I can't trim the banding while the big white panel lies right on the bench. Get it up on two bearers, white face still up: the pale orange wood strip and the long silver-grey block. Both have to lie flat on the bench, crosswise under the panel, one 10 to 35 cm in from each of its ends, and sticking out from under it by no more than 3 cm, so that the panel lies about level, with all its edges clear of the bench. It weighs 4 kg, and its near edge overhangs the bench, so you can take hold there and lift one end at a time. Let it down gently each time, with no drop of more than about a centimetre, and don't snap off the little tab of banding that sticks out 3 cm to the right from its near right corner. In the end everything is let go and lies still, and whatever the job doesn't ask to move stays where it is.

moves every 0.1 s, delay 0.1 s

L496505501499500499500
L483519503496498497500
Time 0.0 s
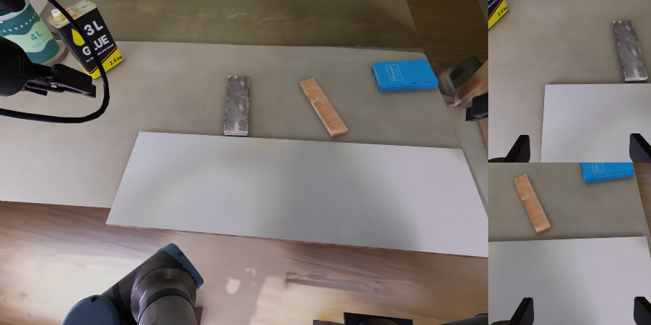C561 R601587320505588547599500489087 L420583337503586551600501492088

L464542505491496493500
L446564504486494489500
L434583497484492483500
L428596485483491478500
L428605471484489473500
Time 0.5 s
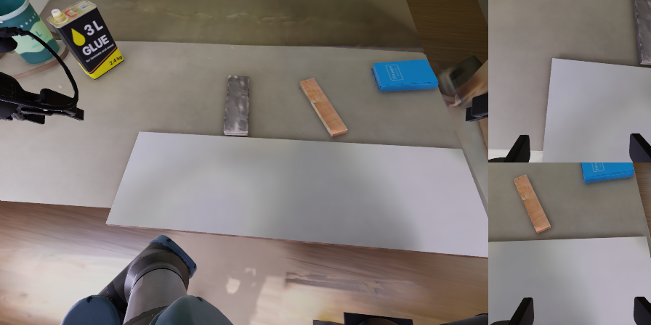C561 R601587320505588547599500489087 L400607337514592536599485501088

L435608458487488469500
L448607447491486465500
L465599440496484463500
L481588439502483462500
L496574443507481463500
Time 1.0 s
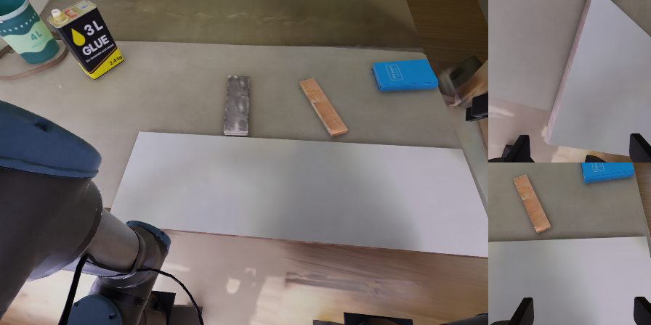C561 R601587320505588547599500489087 L376654315553579530576440524088

L507558452512481465500
L515542462515480468500
L517528472517480472500
L516517481517481477500
L513509489515483482500
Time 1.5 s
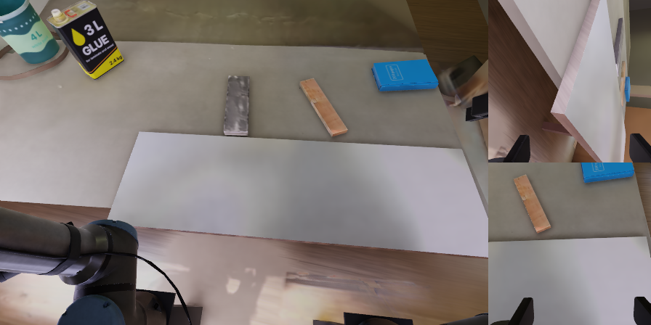C561 R601587320505588547599500489087 L380676296570537561529407524088

L510503494512487487500
L506500497507492492500
L502500499503496497500
hold
hold
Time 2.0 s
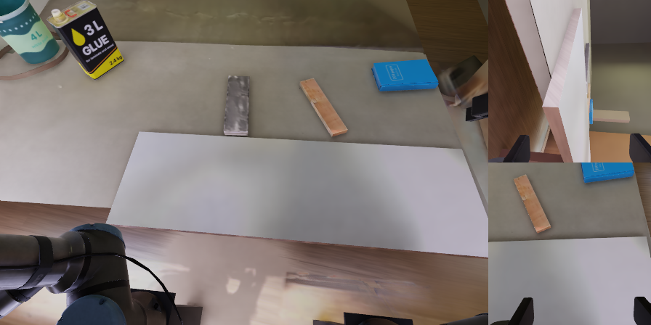C561 R601587320505588547599500489087 L384677294564517575511402513088

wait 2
L503502504501500499500
L507505508502500498500
L510507511503500498500
L510508511503500498500
L509508510503500498500
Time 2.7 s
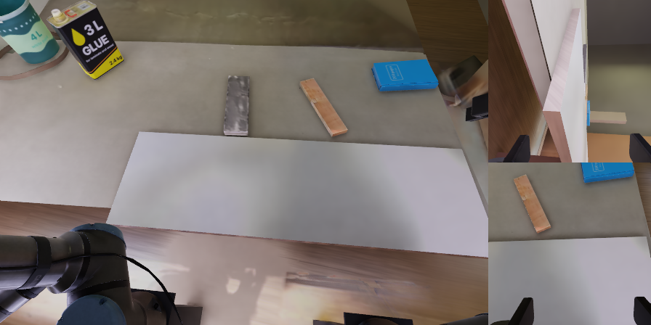C561 R601587320505588547599500489087 L386679297564514576509401511088

L510508510503500497500
L510507510503500497500
L510507511503500497500
L509507511503501498500
L510508511503500498500
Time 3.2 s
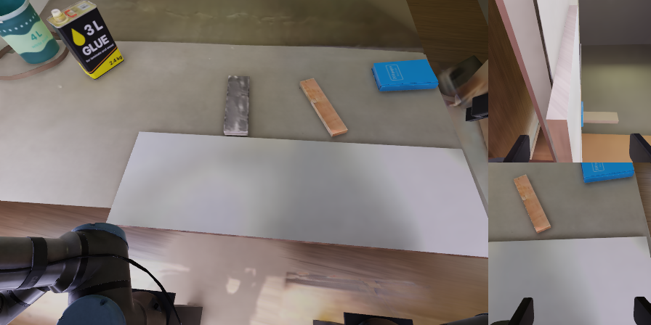C561 R601587320505588547599500489087 L390683301564508576505400506088

L510507511503500497500
L510506511503500497500
L510505511503501497468
L510506511502500499468
L510506511501500499469
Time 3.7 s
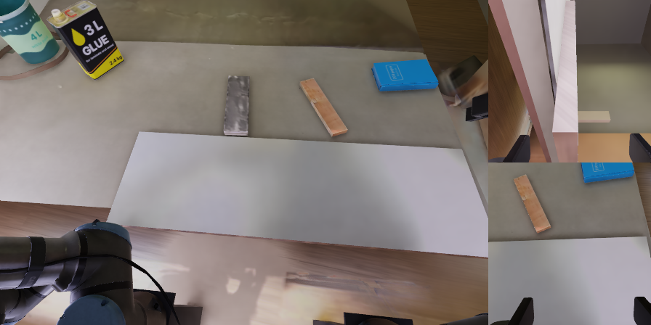C561 R601587320505588547599500489087 L394685306565502576501400502080

L510505512501500499483
L510504512
L511504512
L511503512
L510503511
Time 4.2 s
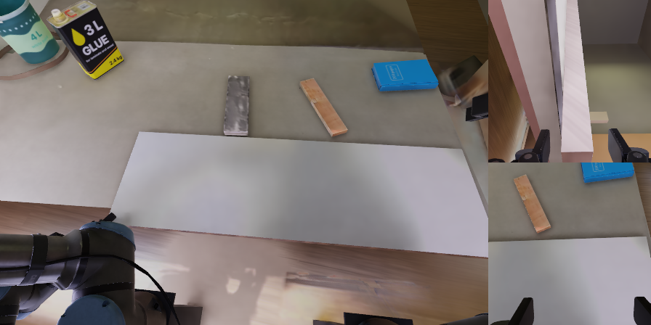C561 R601587320505588547599500489087 L399687312565501576500400500056

L507501508
L504501504500500499460
L501500501500500500460
L500500500500500500460
L500500500500500500460
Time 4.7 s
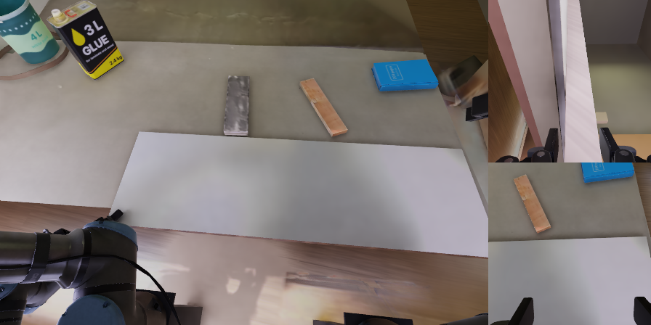C561 R601587320505588547599500489087 L401688314565500576500400500033

L500500500500500500474
L500500500500500500476
L500496500500500500476
L500492500500500501476
L501486500
L501484500501500502490
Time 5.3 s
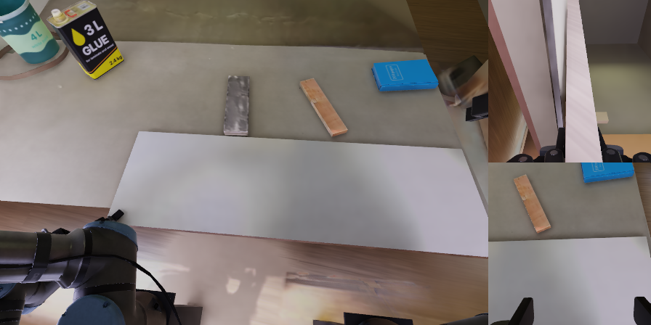C561 R601587320505588547599500489087 L401686314565501576501400500024

L501487500
L501487500
L501487500500500501490
L501488500
L501488500
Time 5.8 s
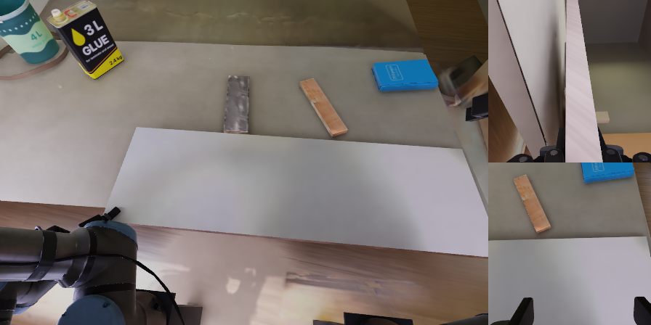C561 R601587320505588547599500489087 L401681314565502576503400500024

L501486500500500501490
L501487500
L501493500
hold
hold
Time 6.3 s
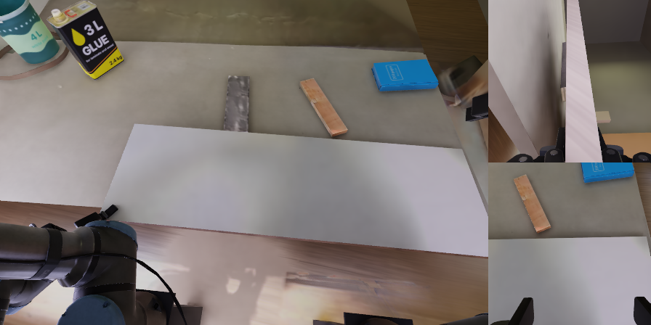C561 R601587320505588547599500489087 L401676314565503576504400500024

hold
R499499503
R496496511
R492492523
R487487537
R482485550
R476484563500499500500
R470487574
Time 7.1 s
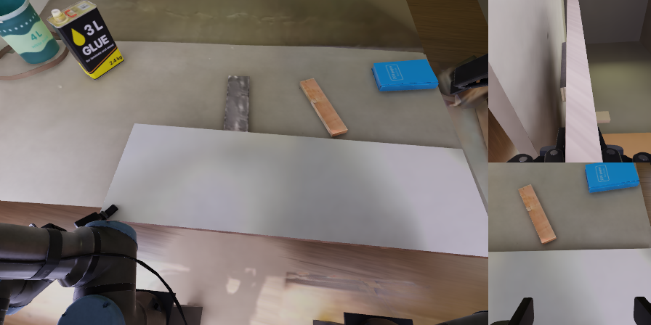C561 R595583334505588546599500489087 L401676314565503576504400500024

R464491584500498500500
R457497592
R450505599
R442514604500499500500
R436524607501498500500
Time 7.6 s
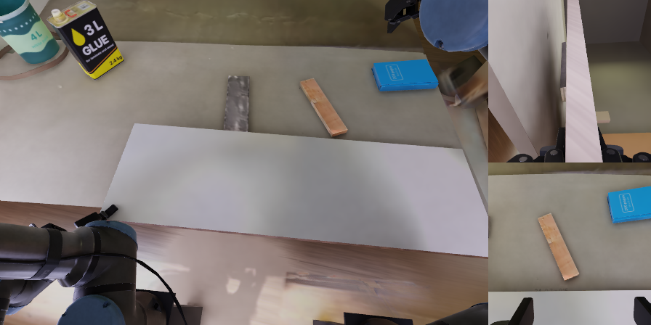C561 R577581373505588546600500491087 L401676314565503576504400500024

R431535607
R426547604501498500500
R422559599
R420569592500498500500
R420577584
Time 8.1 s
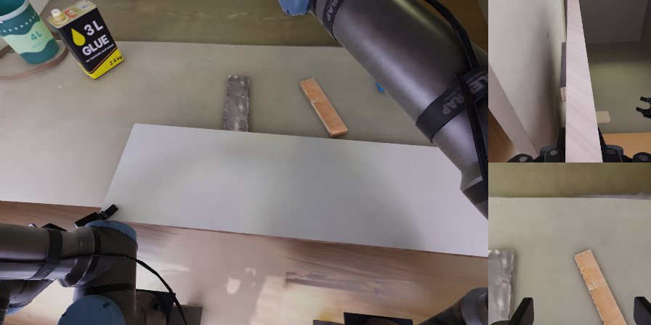C561 R545600419503588548600500493087 L402676314565503576504400500024

R422583574500498500500
R424588564
R429589553
R434589543500499500500
R442585533
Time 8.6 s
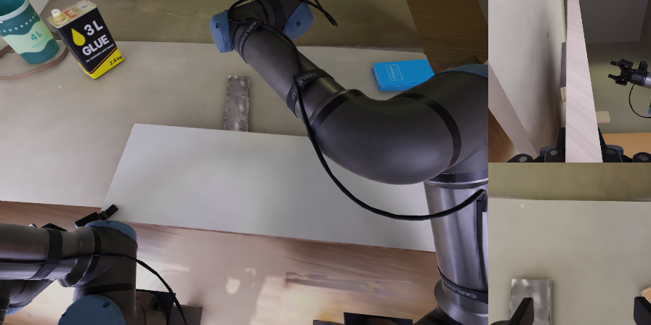C561 R511638449502588548600500495087 L402676314565503576504400500024

R449578525501498500500
R457568518
R466556512
R475542508
R485526504
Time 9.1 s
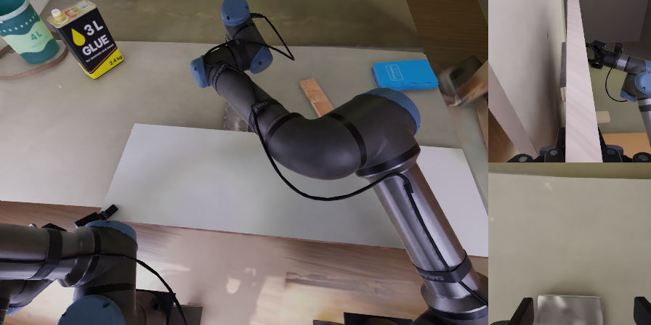C561 R491669459501588548600500497087 L402676314565503576504400500024

R493512502
R498503500
hold
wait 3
R499515507500501500500
R500544519500504500500
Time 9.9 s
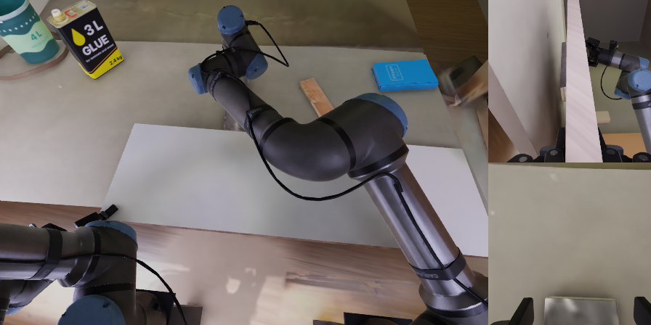C561 R488674460501588548600500497087 L402676314565503576504400500024

R502557523500505500500
R504540515500504499500
R503514504
hold
hold
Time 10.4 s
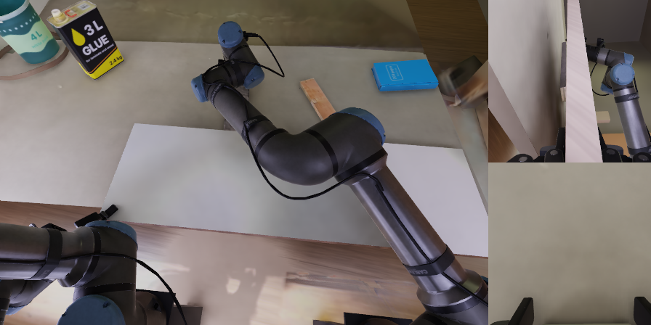C561 R488688466504587549600500492087 L402676314565503576504400500024

hold
R500502499499500500466
R500502498499500500466
R500502496500500500467
R500500496500500500481
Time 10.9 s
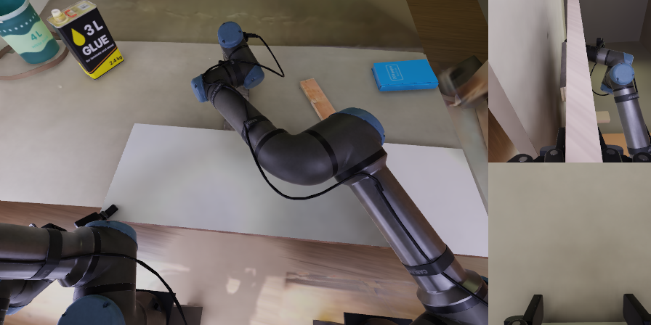C561 R488689465504588548600499492065 L402676314565503576504400500024

R502497492499502501500
R504497489498504501500
R506497485497506501500
R506497485497506500500
R506497486497505500500
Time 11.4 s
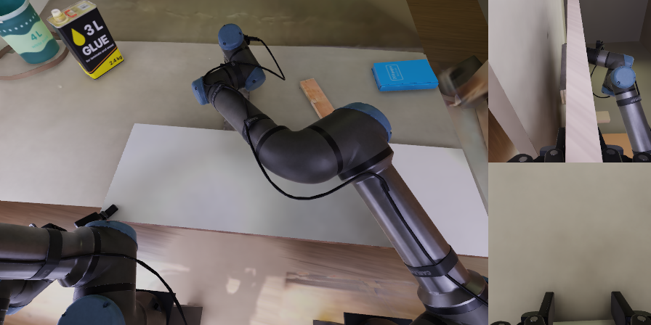C561 R490689461506589545599500487054 L402676314565503576504400500024

R506498485497505501500
R505498485497505501500
R504498484497505501500
R504498484497505501500
R504498489498504501500
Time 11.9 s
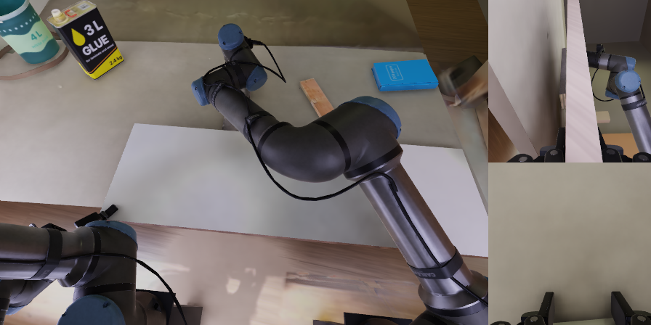C561 R492689454509591540598500480054 L402676314565503576504400500024

R503497489497504501500
R502498487497503500500
R502498483496504501500
R502498483497504501500
R502498483496504502500
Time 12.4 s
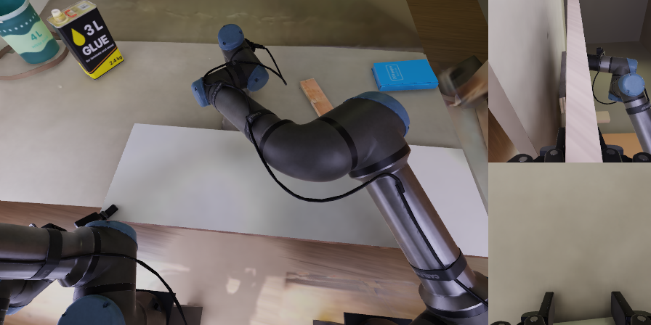C561 R494689448510593535596500474054 L402676314565503576504400500024

R501498483496504501500
R500498483496504501500
R500498484497504501500
R499498483497503502500
R498498483496503502500
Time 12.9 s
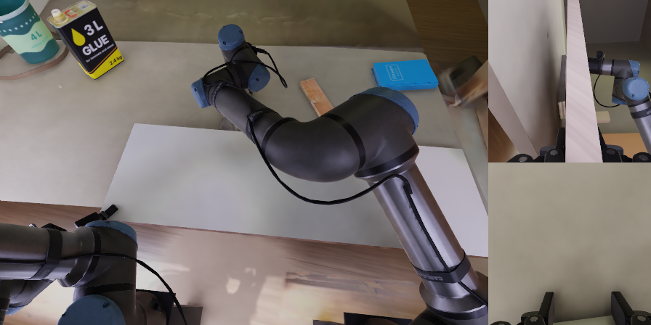C561 R494690440510595529595500468054 L402676314565503576504400500024

R498497483496502502500
R498498484496502501500
R498498484497502501500
R496498484497502501500
R496498483497502502500
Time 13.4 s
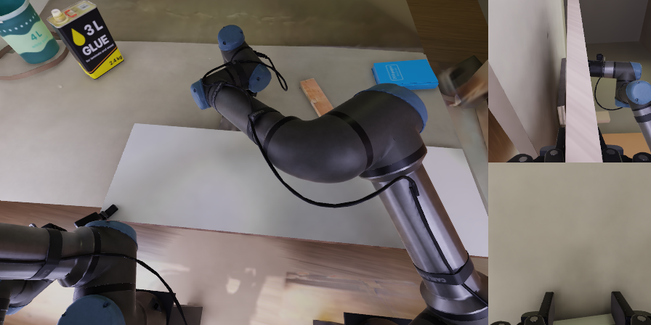C561 R494690433509597523593500464054 L402676314565503576504400500024

R496498484496501502500
R496498484496501502500
R495498484496500501500
R495498483497501501500
R495498485497501501500
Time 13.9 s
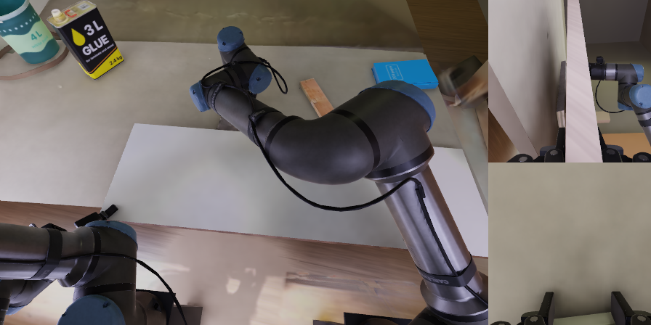C561 R492690426507598517593500463054 L402676314565503576504400500024

R495498485497500502500
R494498485496499502500
R494498484496499502500
R494498485496500502500
R493498485497499502500
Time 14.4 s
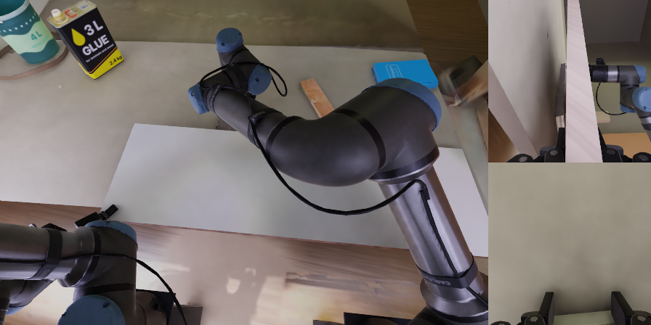C561 R489690419505599512593500463054 L402676314565503576504400500024

R493498485497499501500
R492498485497498501500
R493498486496499501500
R492498486496498502500
R492498485496498502500
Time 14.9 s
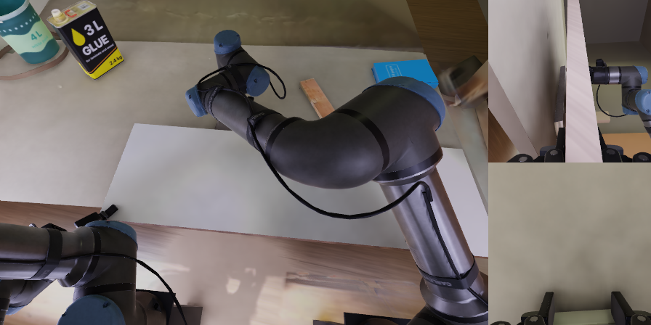C561 R486690412503600506593499464054 L402676314565503576504400500024

R491497485497497502500
R492498485497497501500
R492498486497497501500
R491498486498497501500
R491498486498497501500
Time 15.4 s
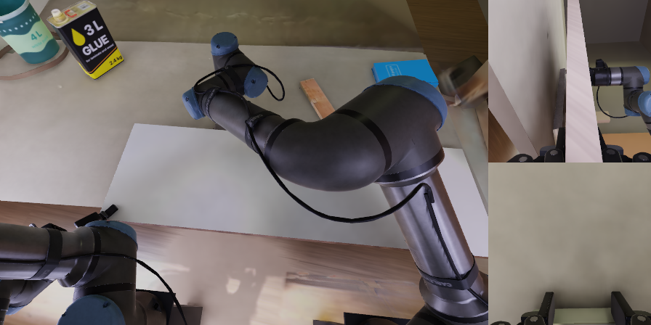C561 R483690406501600501595500468054 L402676314565503576504400500024

R491498486499496501500
R491498487499496500500
R491498486500495500500
R490498486500495500500
R491498486500495500500
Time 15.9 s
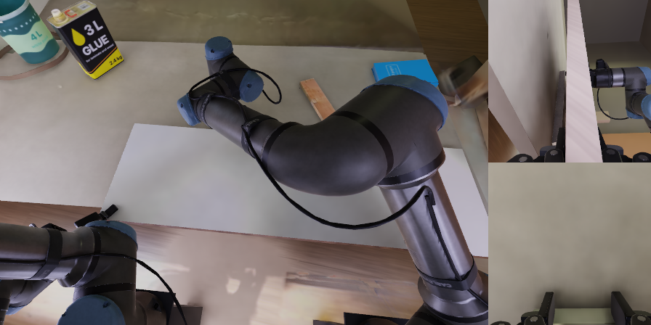C561 R479690400500600500597499474054 L402676314565503576504400500024

R489498487500495500500
R489498488501494500500
R490498489501494501500
R492498490500495501500
R495498492500497501500
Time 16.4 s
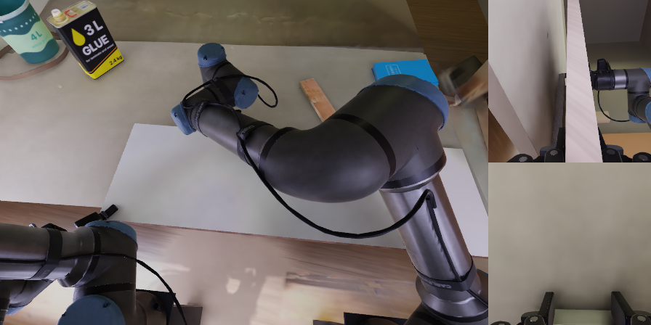C561 R475690394500600500598500482054 L402676314565503576504400500024

R497498493
R499498496
R499498498
R500495505
R501492510
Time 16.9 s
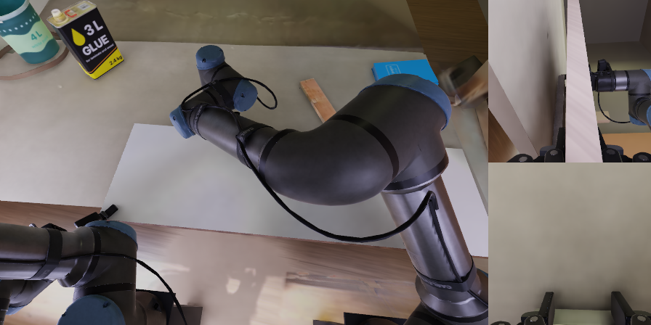C561 R473690392500600500599500484054 L402676314565503576504400500024

R501492510
R502493509 L501494500
R502491509 L501488500500500502490
R502492509 L501489500
R502491507500500500534 L501489500
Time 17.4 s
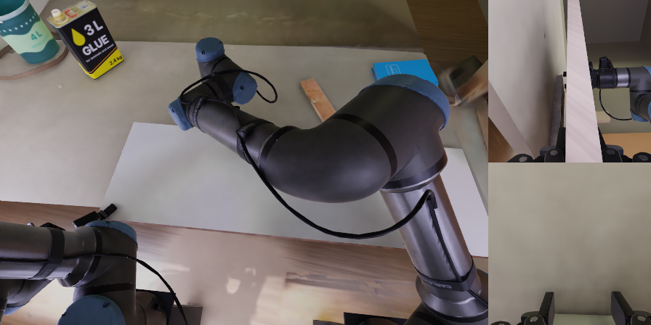C561 R474686396500600500599500484054 L402674314565503576505400500024

R501488505500500500534 L501489499
R501489505500500500534 L501489499
R501488504500500500522 L501489499501500501490
R501485504500500500510 L501488500501500502490
R501487503 L501489500
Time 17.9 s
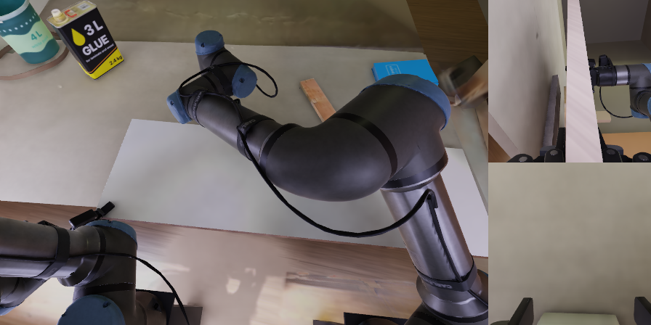C561 R474682397500600500599500484088 L402669314565504576506400499024

R501486503 L501489500
R501485503 L501487500500500501490
R501486503 L501489500
R501486503 L501489500500500502490
R501485503 L501488500
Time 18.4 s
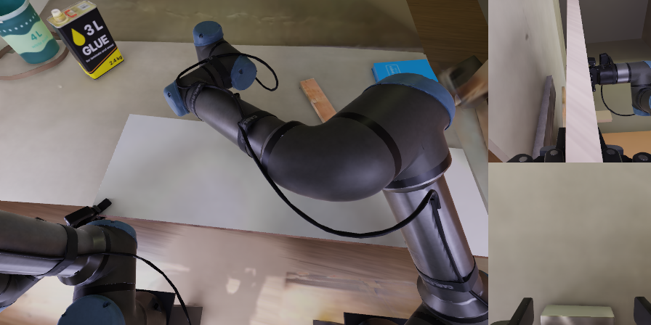C561 R474677398500600499599500484088 L403664314565505576508400499024

R501486503 L501489500
R501486503 L501489500500500501490
R501485503 L501488499
R501486503 L501489499
R501492502 L500495499
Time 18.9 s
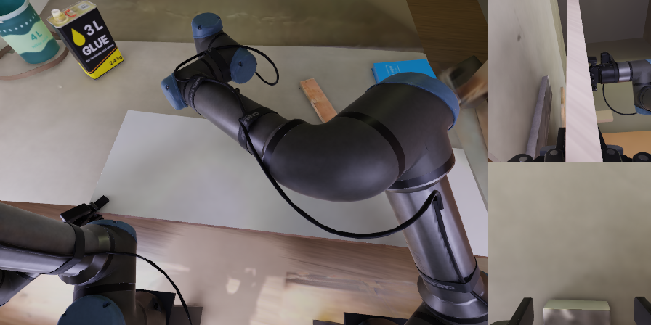C561 R474672399500600499599500484088 L403659314564506576510401499024

R501497501
R500497501
R500498501
hold
hold
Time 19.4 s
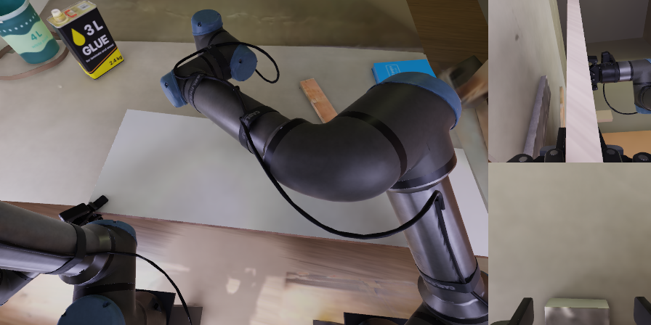C561 R474671399500600500599500484088 L403658314564506576510401499024

hold
R504500503
R514502512500497500500
R529505526500494500500
R545510539500491500500
R559513547500490499500
R572515552500488499500
R583517554500486499500
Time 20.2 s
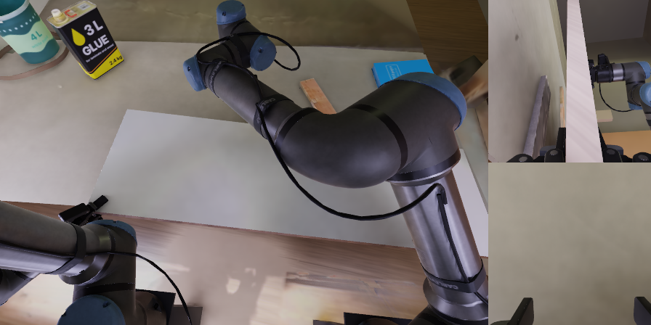C561 R491673414500600500600500495088 L403658314564506576510401499024

R591518553500485500500
R596519550500485500500
R597519544500485500500
R594519536499486500500
R587518528499488500500
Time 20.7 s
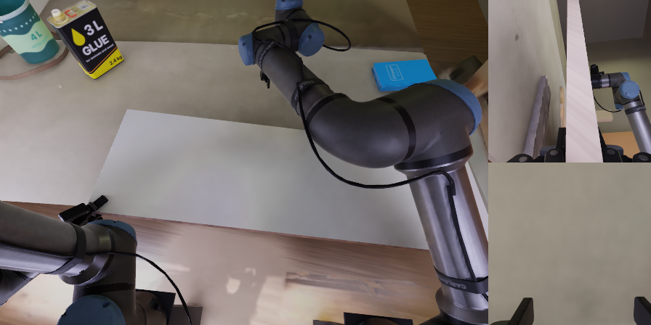C561 R532680437500600501598500518088 L403658314564506576510401499024

R575516521499490500500
R558513514500492500500
R537509508500495500500
R516506503
R504503501
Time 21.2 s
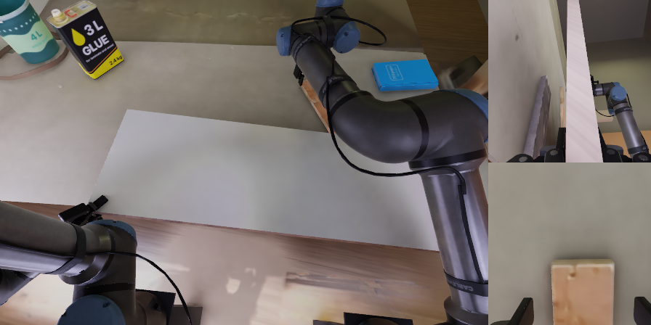C561 R560685445500600500595500531088 L403658314564506576510401499024

R500503500
R499503500
R499503500
R499503499
R500502499
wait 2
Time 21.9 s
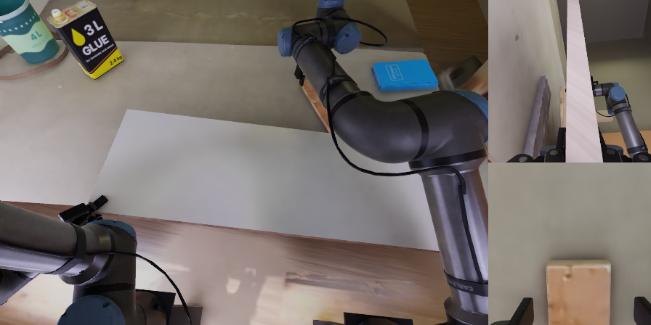C561 R560685445500600500595500531088 L403658314564506576510401499024

hold
R499502500
R498504499
R498505499
R499506498
R499504500
R499504499
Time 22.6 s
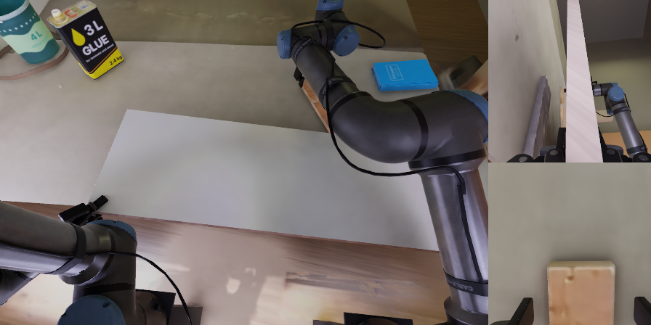C561 R560687444500600500595500531088 L403658314564506576510401499024

R499503499
R499505499
R499503500
R499502500
R500503500
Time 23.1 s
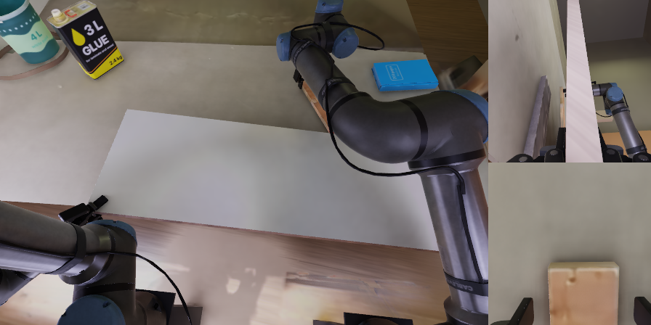C561 R559689444500600500595500531088 L403658314564506576510401499024

R500503500
R500502500500500500460
R500502500500500500460
R500501500500500500460
R500500500500500500460
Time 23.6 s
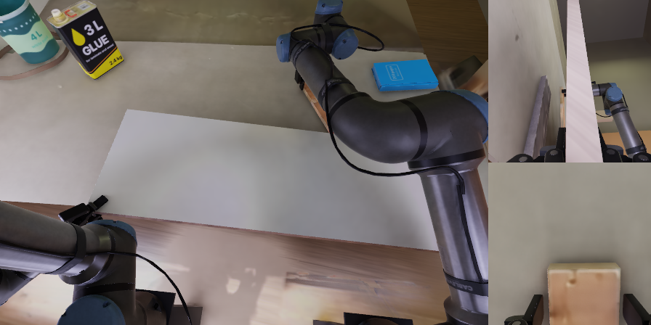C561 R559690444500600500595500531066 L403658314564506576510401499024

R500500500500500500460
R500500500500500500460
R500497500500500500460
R500493500
R500494500
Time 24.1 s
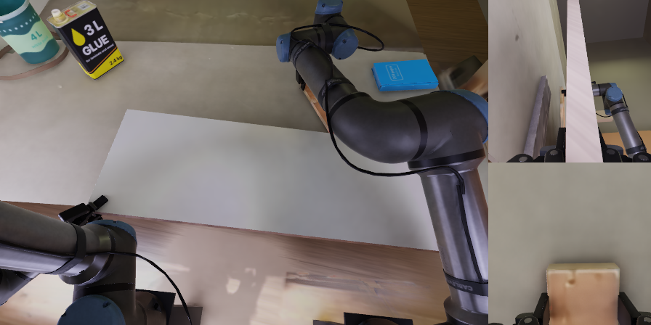C561 R559690444500600500595500531060 L403658314564506576510401499024

R500494501
R500497501
R500497501
R500498501
hold
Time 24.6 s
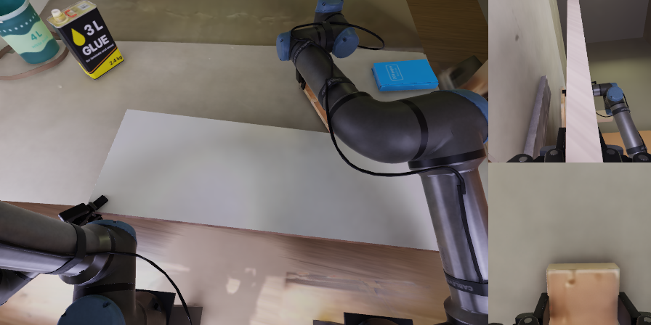C561 R559688444500600500595500531060 L403658314564506576510401499024

hold
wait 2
R502500498
R507499494500502500490
R515498487500504500490
R524498479500507500490
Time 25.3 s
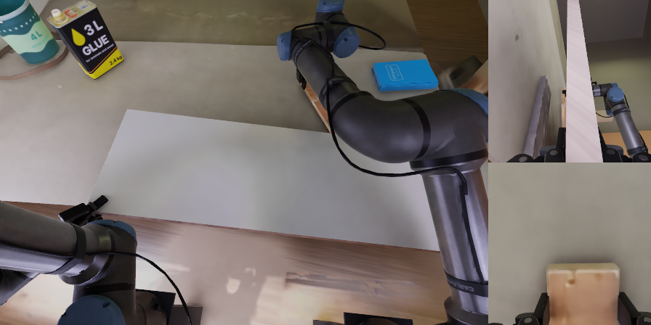C561 R561688443500600500595500530060 L403658314564506576510401499024

R531498470500508500490
R536498461500510500490
R539498452500511500490
R540499444500512500490
R541500438500512500490
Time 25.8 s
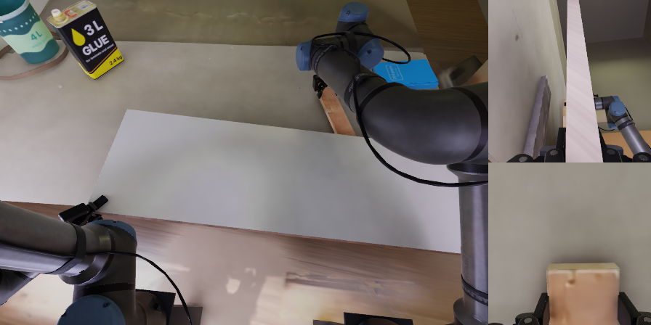C561 R575687427500600500599500516060 L403658314564506576510401499024

R539501432500512500490
R537503430500512500490
R532503431500511500490
R528504436500510500490
R522504444500508500490
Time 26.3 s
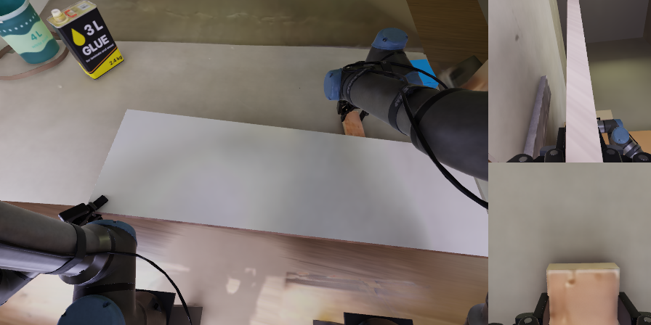C561 R592688397500600500600500498060 L403658314564506576510401499024

R517504456500507500490
R510503472500504500490
R505501487
R501500496
hold
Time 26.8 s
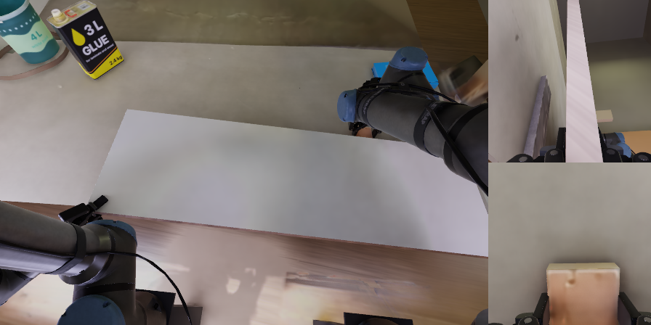C561 R598689382500600500600500491060 L403658314564506576510401499024

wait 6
R501501498
R501502496
R501502496
R500501497
R500500499500500500520
R500498500500500500520
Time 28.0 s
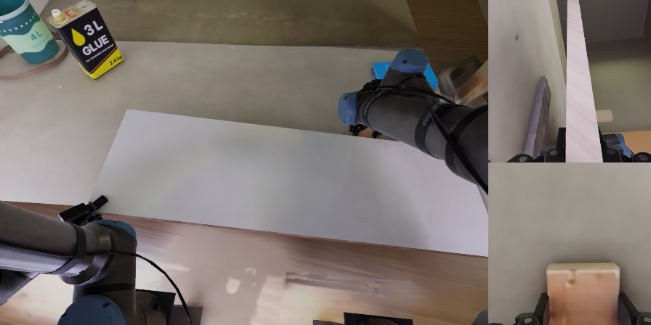C561 R598689381500600500600500491060 L403658314564506576510401499024

R501498507500500500520
R501498512500500500516
R502499517
R502500516
R502500516
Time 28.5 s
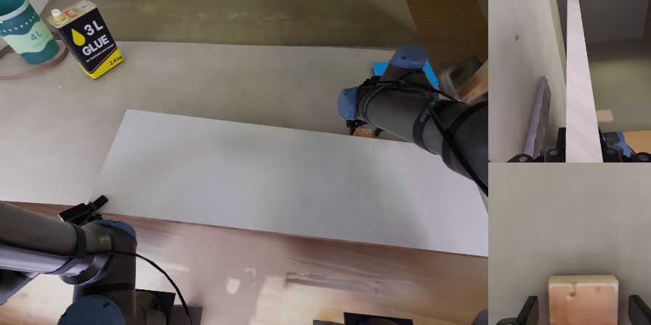C561 R598688385500600500600500491080 L403658314564506576510401499024

R502500516
R502500516
R502500517
R501501513
R501501509
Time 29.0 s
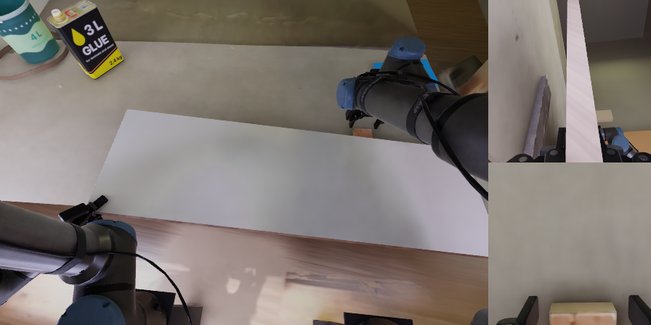C561 R599688392500600500600500491080 L403658314564506576510401499024

R501501506
R501501506
R501501505500500500460
R501501504500500500460
R501501500500500500460
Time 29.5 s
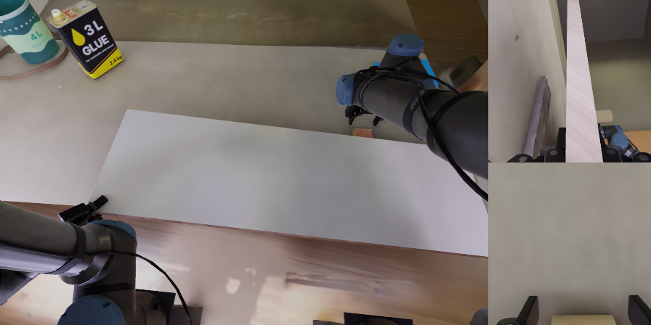C561 R599688395500600500600500491073 L403658314564506576510401499024

R500502497500500500465
R499502491499500500479
R499500488500500500490
R498499485
R498500484
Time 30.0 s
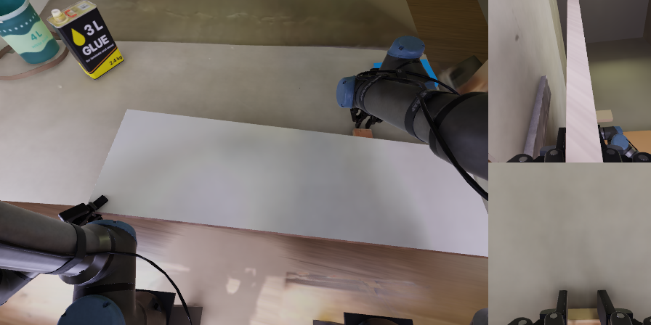C561 R599689392500600500600500491030 L403658314564506576510401499024

R497500485
R498500485
R498500485
R498500485
R498500487
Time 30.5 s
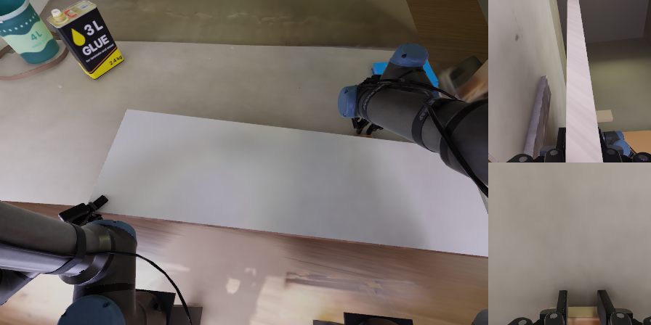C561 R598689385500600500600500491030 L403658314564506576510401499024

R498499489
R498500491
R498500493
R499500496
hold
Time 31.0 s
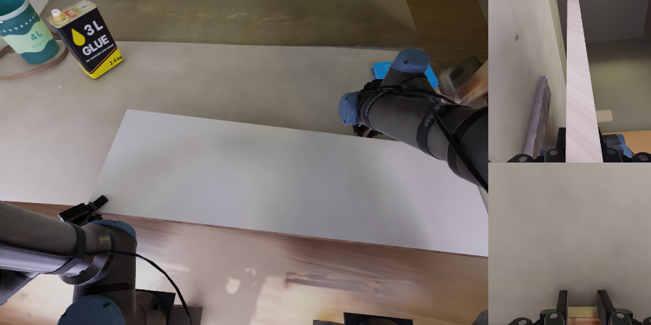C561 R598689380500600500600500491030 L403658314564506576510401499024

R501497505
R502495510
R503491513
R504490511
R503488508
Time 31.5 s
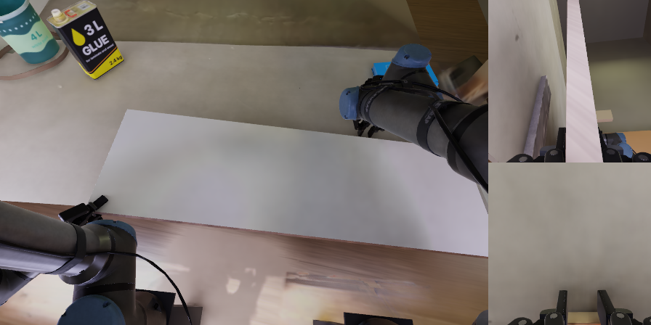C561 R598686383500600500600500491030 L403658314564506576510401499024

R503487505
R502485503500500500540
R502483503500500500540
R501483503500500500540
R501484502500500500540
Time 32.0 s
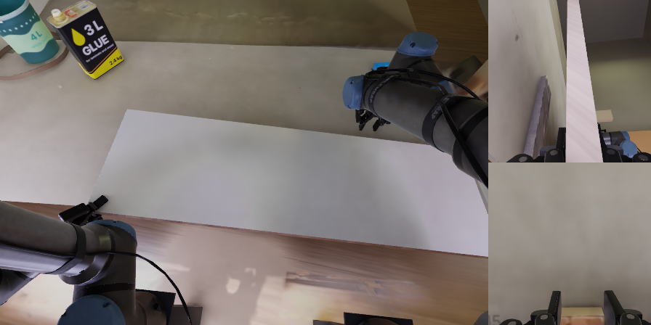C561 R599680385500600500600500491048 L403658314564506576510401499024

R501483502500500500534
R501483502500500500522
R501483503500500500510
R501483502
R501489502
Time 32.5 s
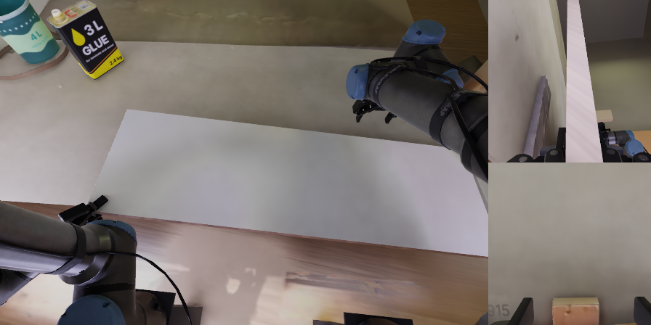C561 R600673386500600500600500491088 L403658314564506576510401499024

R501494501
hold
hold
L500505500
L499510500
L499515500
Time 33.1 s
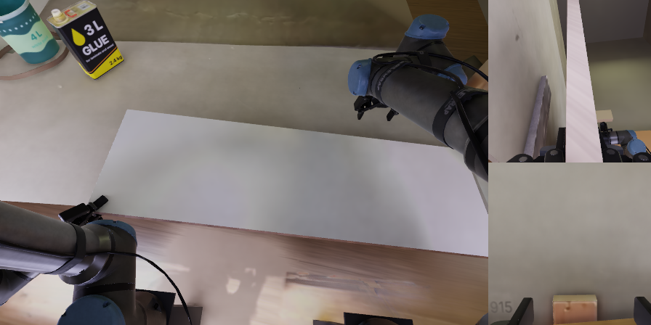C561 R600671386500600500600500491088 L403659314564506576510401499024

L499515501500500499490
L498515501
L499514501500500498490
L499514500
L499514500500500498490
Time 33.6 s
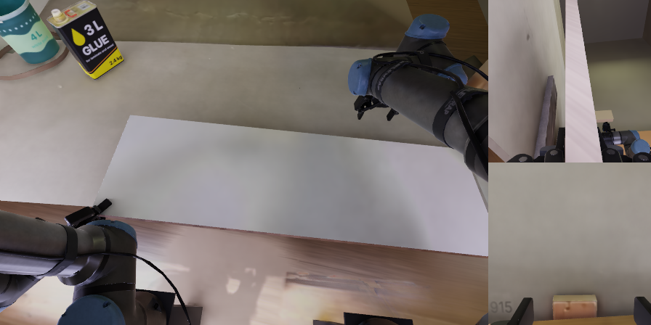C561 R600671386500600500600500491088 L402665314565505576509400499024

L499514500
L498514500500500498490
L498515500
L499516500499500497490
L499517501
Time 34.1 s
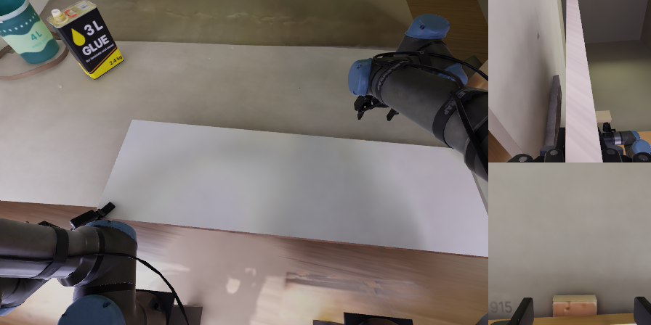C561 R600671386500600500600500491088 L402672314565503576506400499024

L499517501499500497490
L499511501
L499511500
L499512500500500499490
L499513500
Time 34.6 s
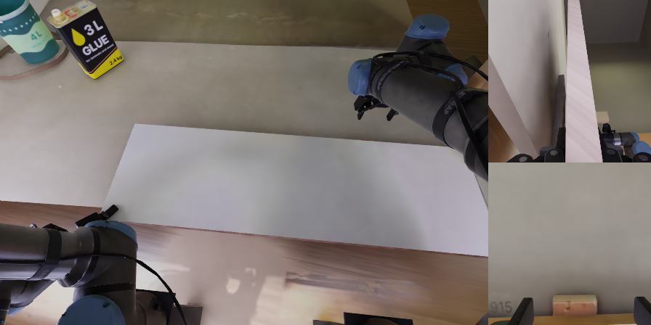C561 R600671386500600500600500491088 L402677314565502576503400500024

L500510500
L500508500500500499490
L500508500
L500505500500500499538
L500503500500500500538
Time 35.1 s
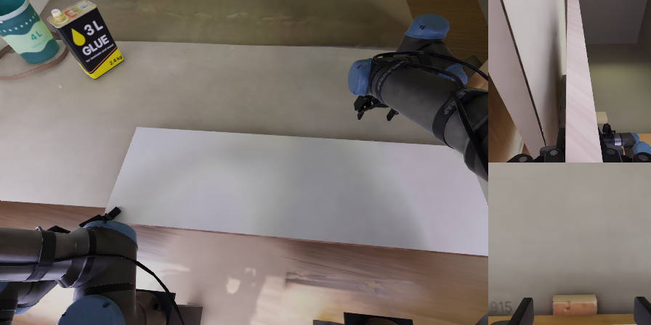C561 R600671386500600500600500491088 L401681314565501576501400500024

L499501499500500500538
L497500497500500500530
L494500494500500500540
L492501491500500501532
L490501489500500501526
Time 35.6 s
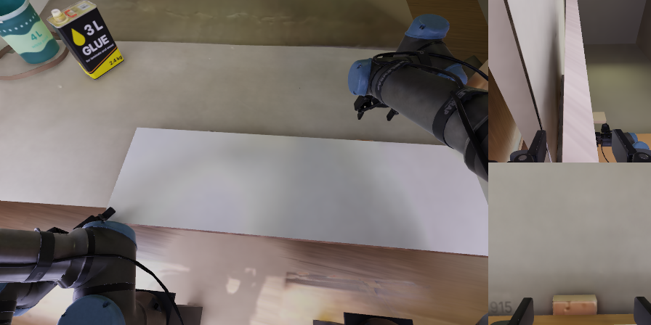C561 R600671386500600500600500491088 L400681313565500576500400500067

L490501488500500501515
L489501488
L489501488
L489501488
L489501487
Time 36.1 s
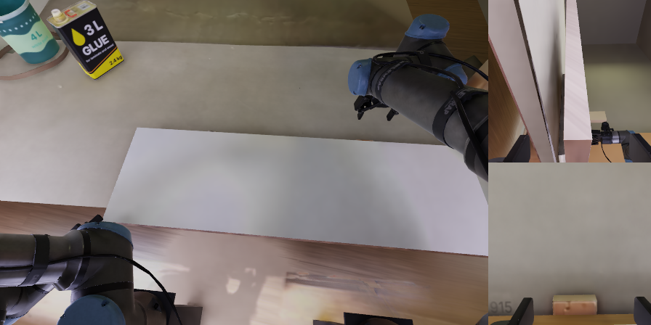C561 R600671386500600500600500491088 L396681308565500576501400500087

L489501488
L490500488
L493500493
L494497493
L493494493
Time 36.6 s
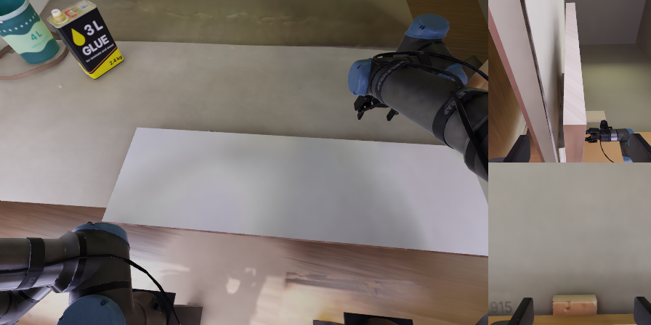C561 R600671386500600500600500491088 L392681303565500576501400500087

L493490491
L493489492
L494488493
L494488494
L495488494
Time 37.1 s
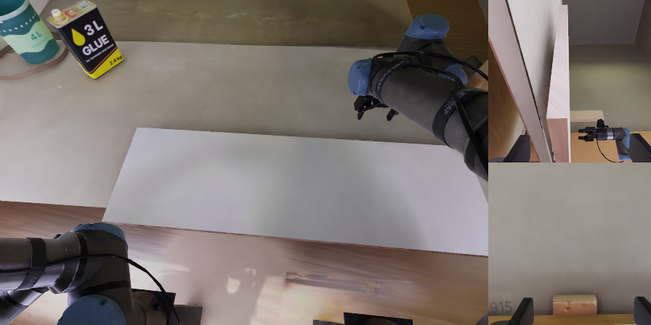C561 R600671386500600500600500491088 L389676300565500576501400500087

L494488494
L496493495
L497497498
hold
hold
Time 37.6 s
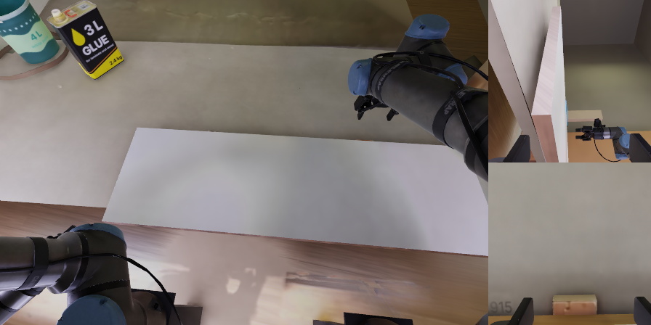C561 R600671386500600500600500491088 L388672298565500576501400500087

hold
hold
hold
hold
hold
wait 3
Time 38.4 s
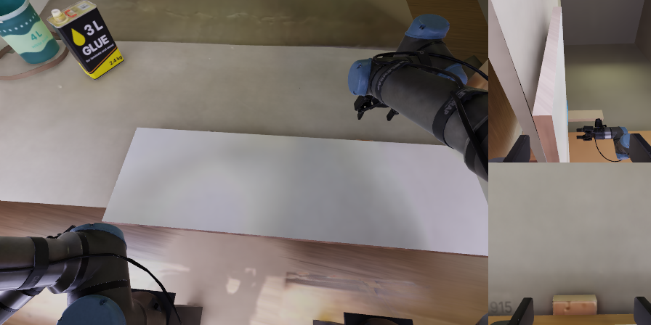C561 R600671386500600500600500491088 L388672298565501576501400500087

hold
hold
hold
hold
hold
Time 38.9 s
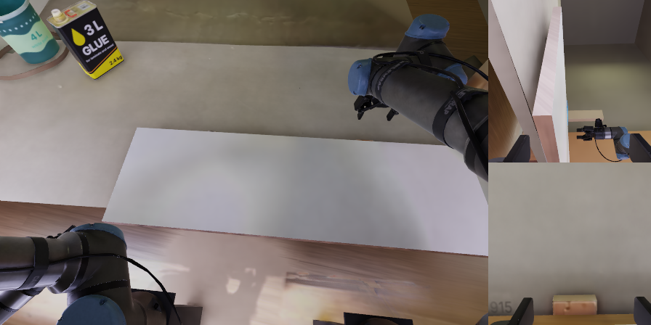C561 R600671386500600500600500491088 L388672298565501576501400500087

hold
hold
hold
hold
hold
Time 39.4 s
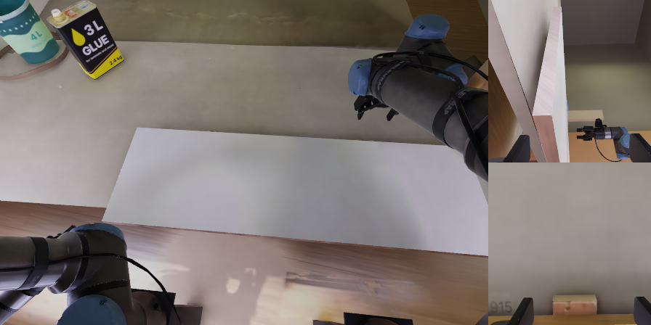C561 R600671386500600500600500491088 L388672298565501576501400500087

done
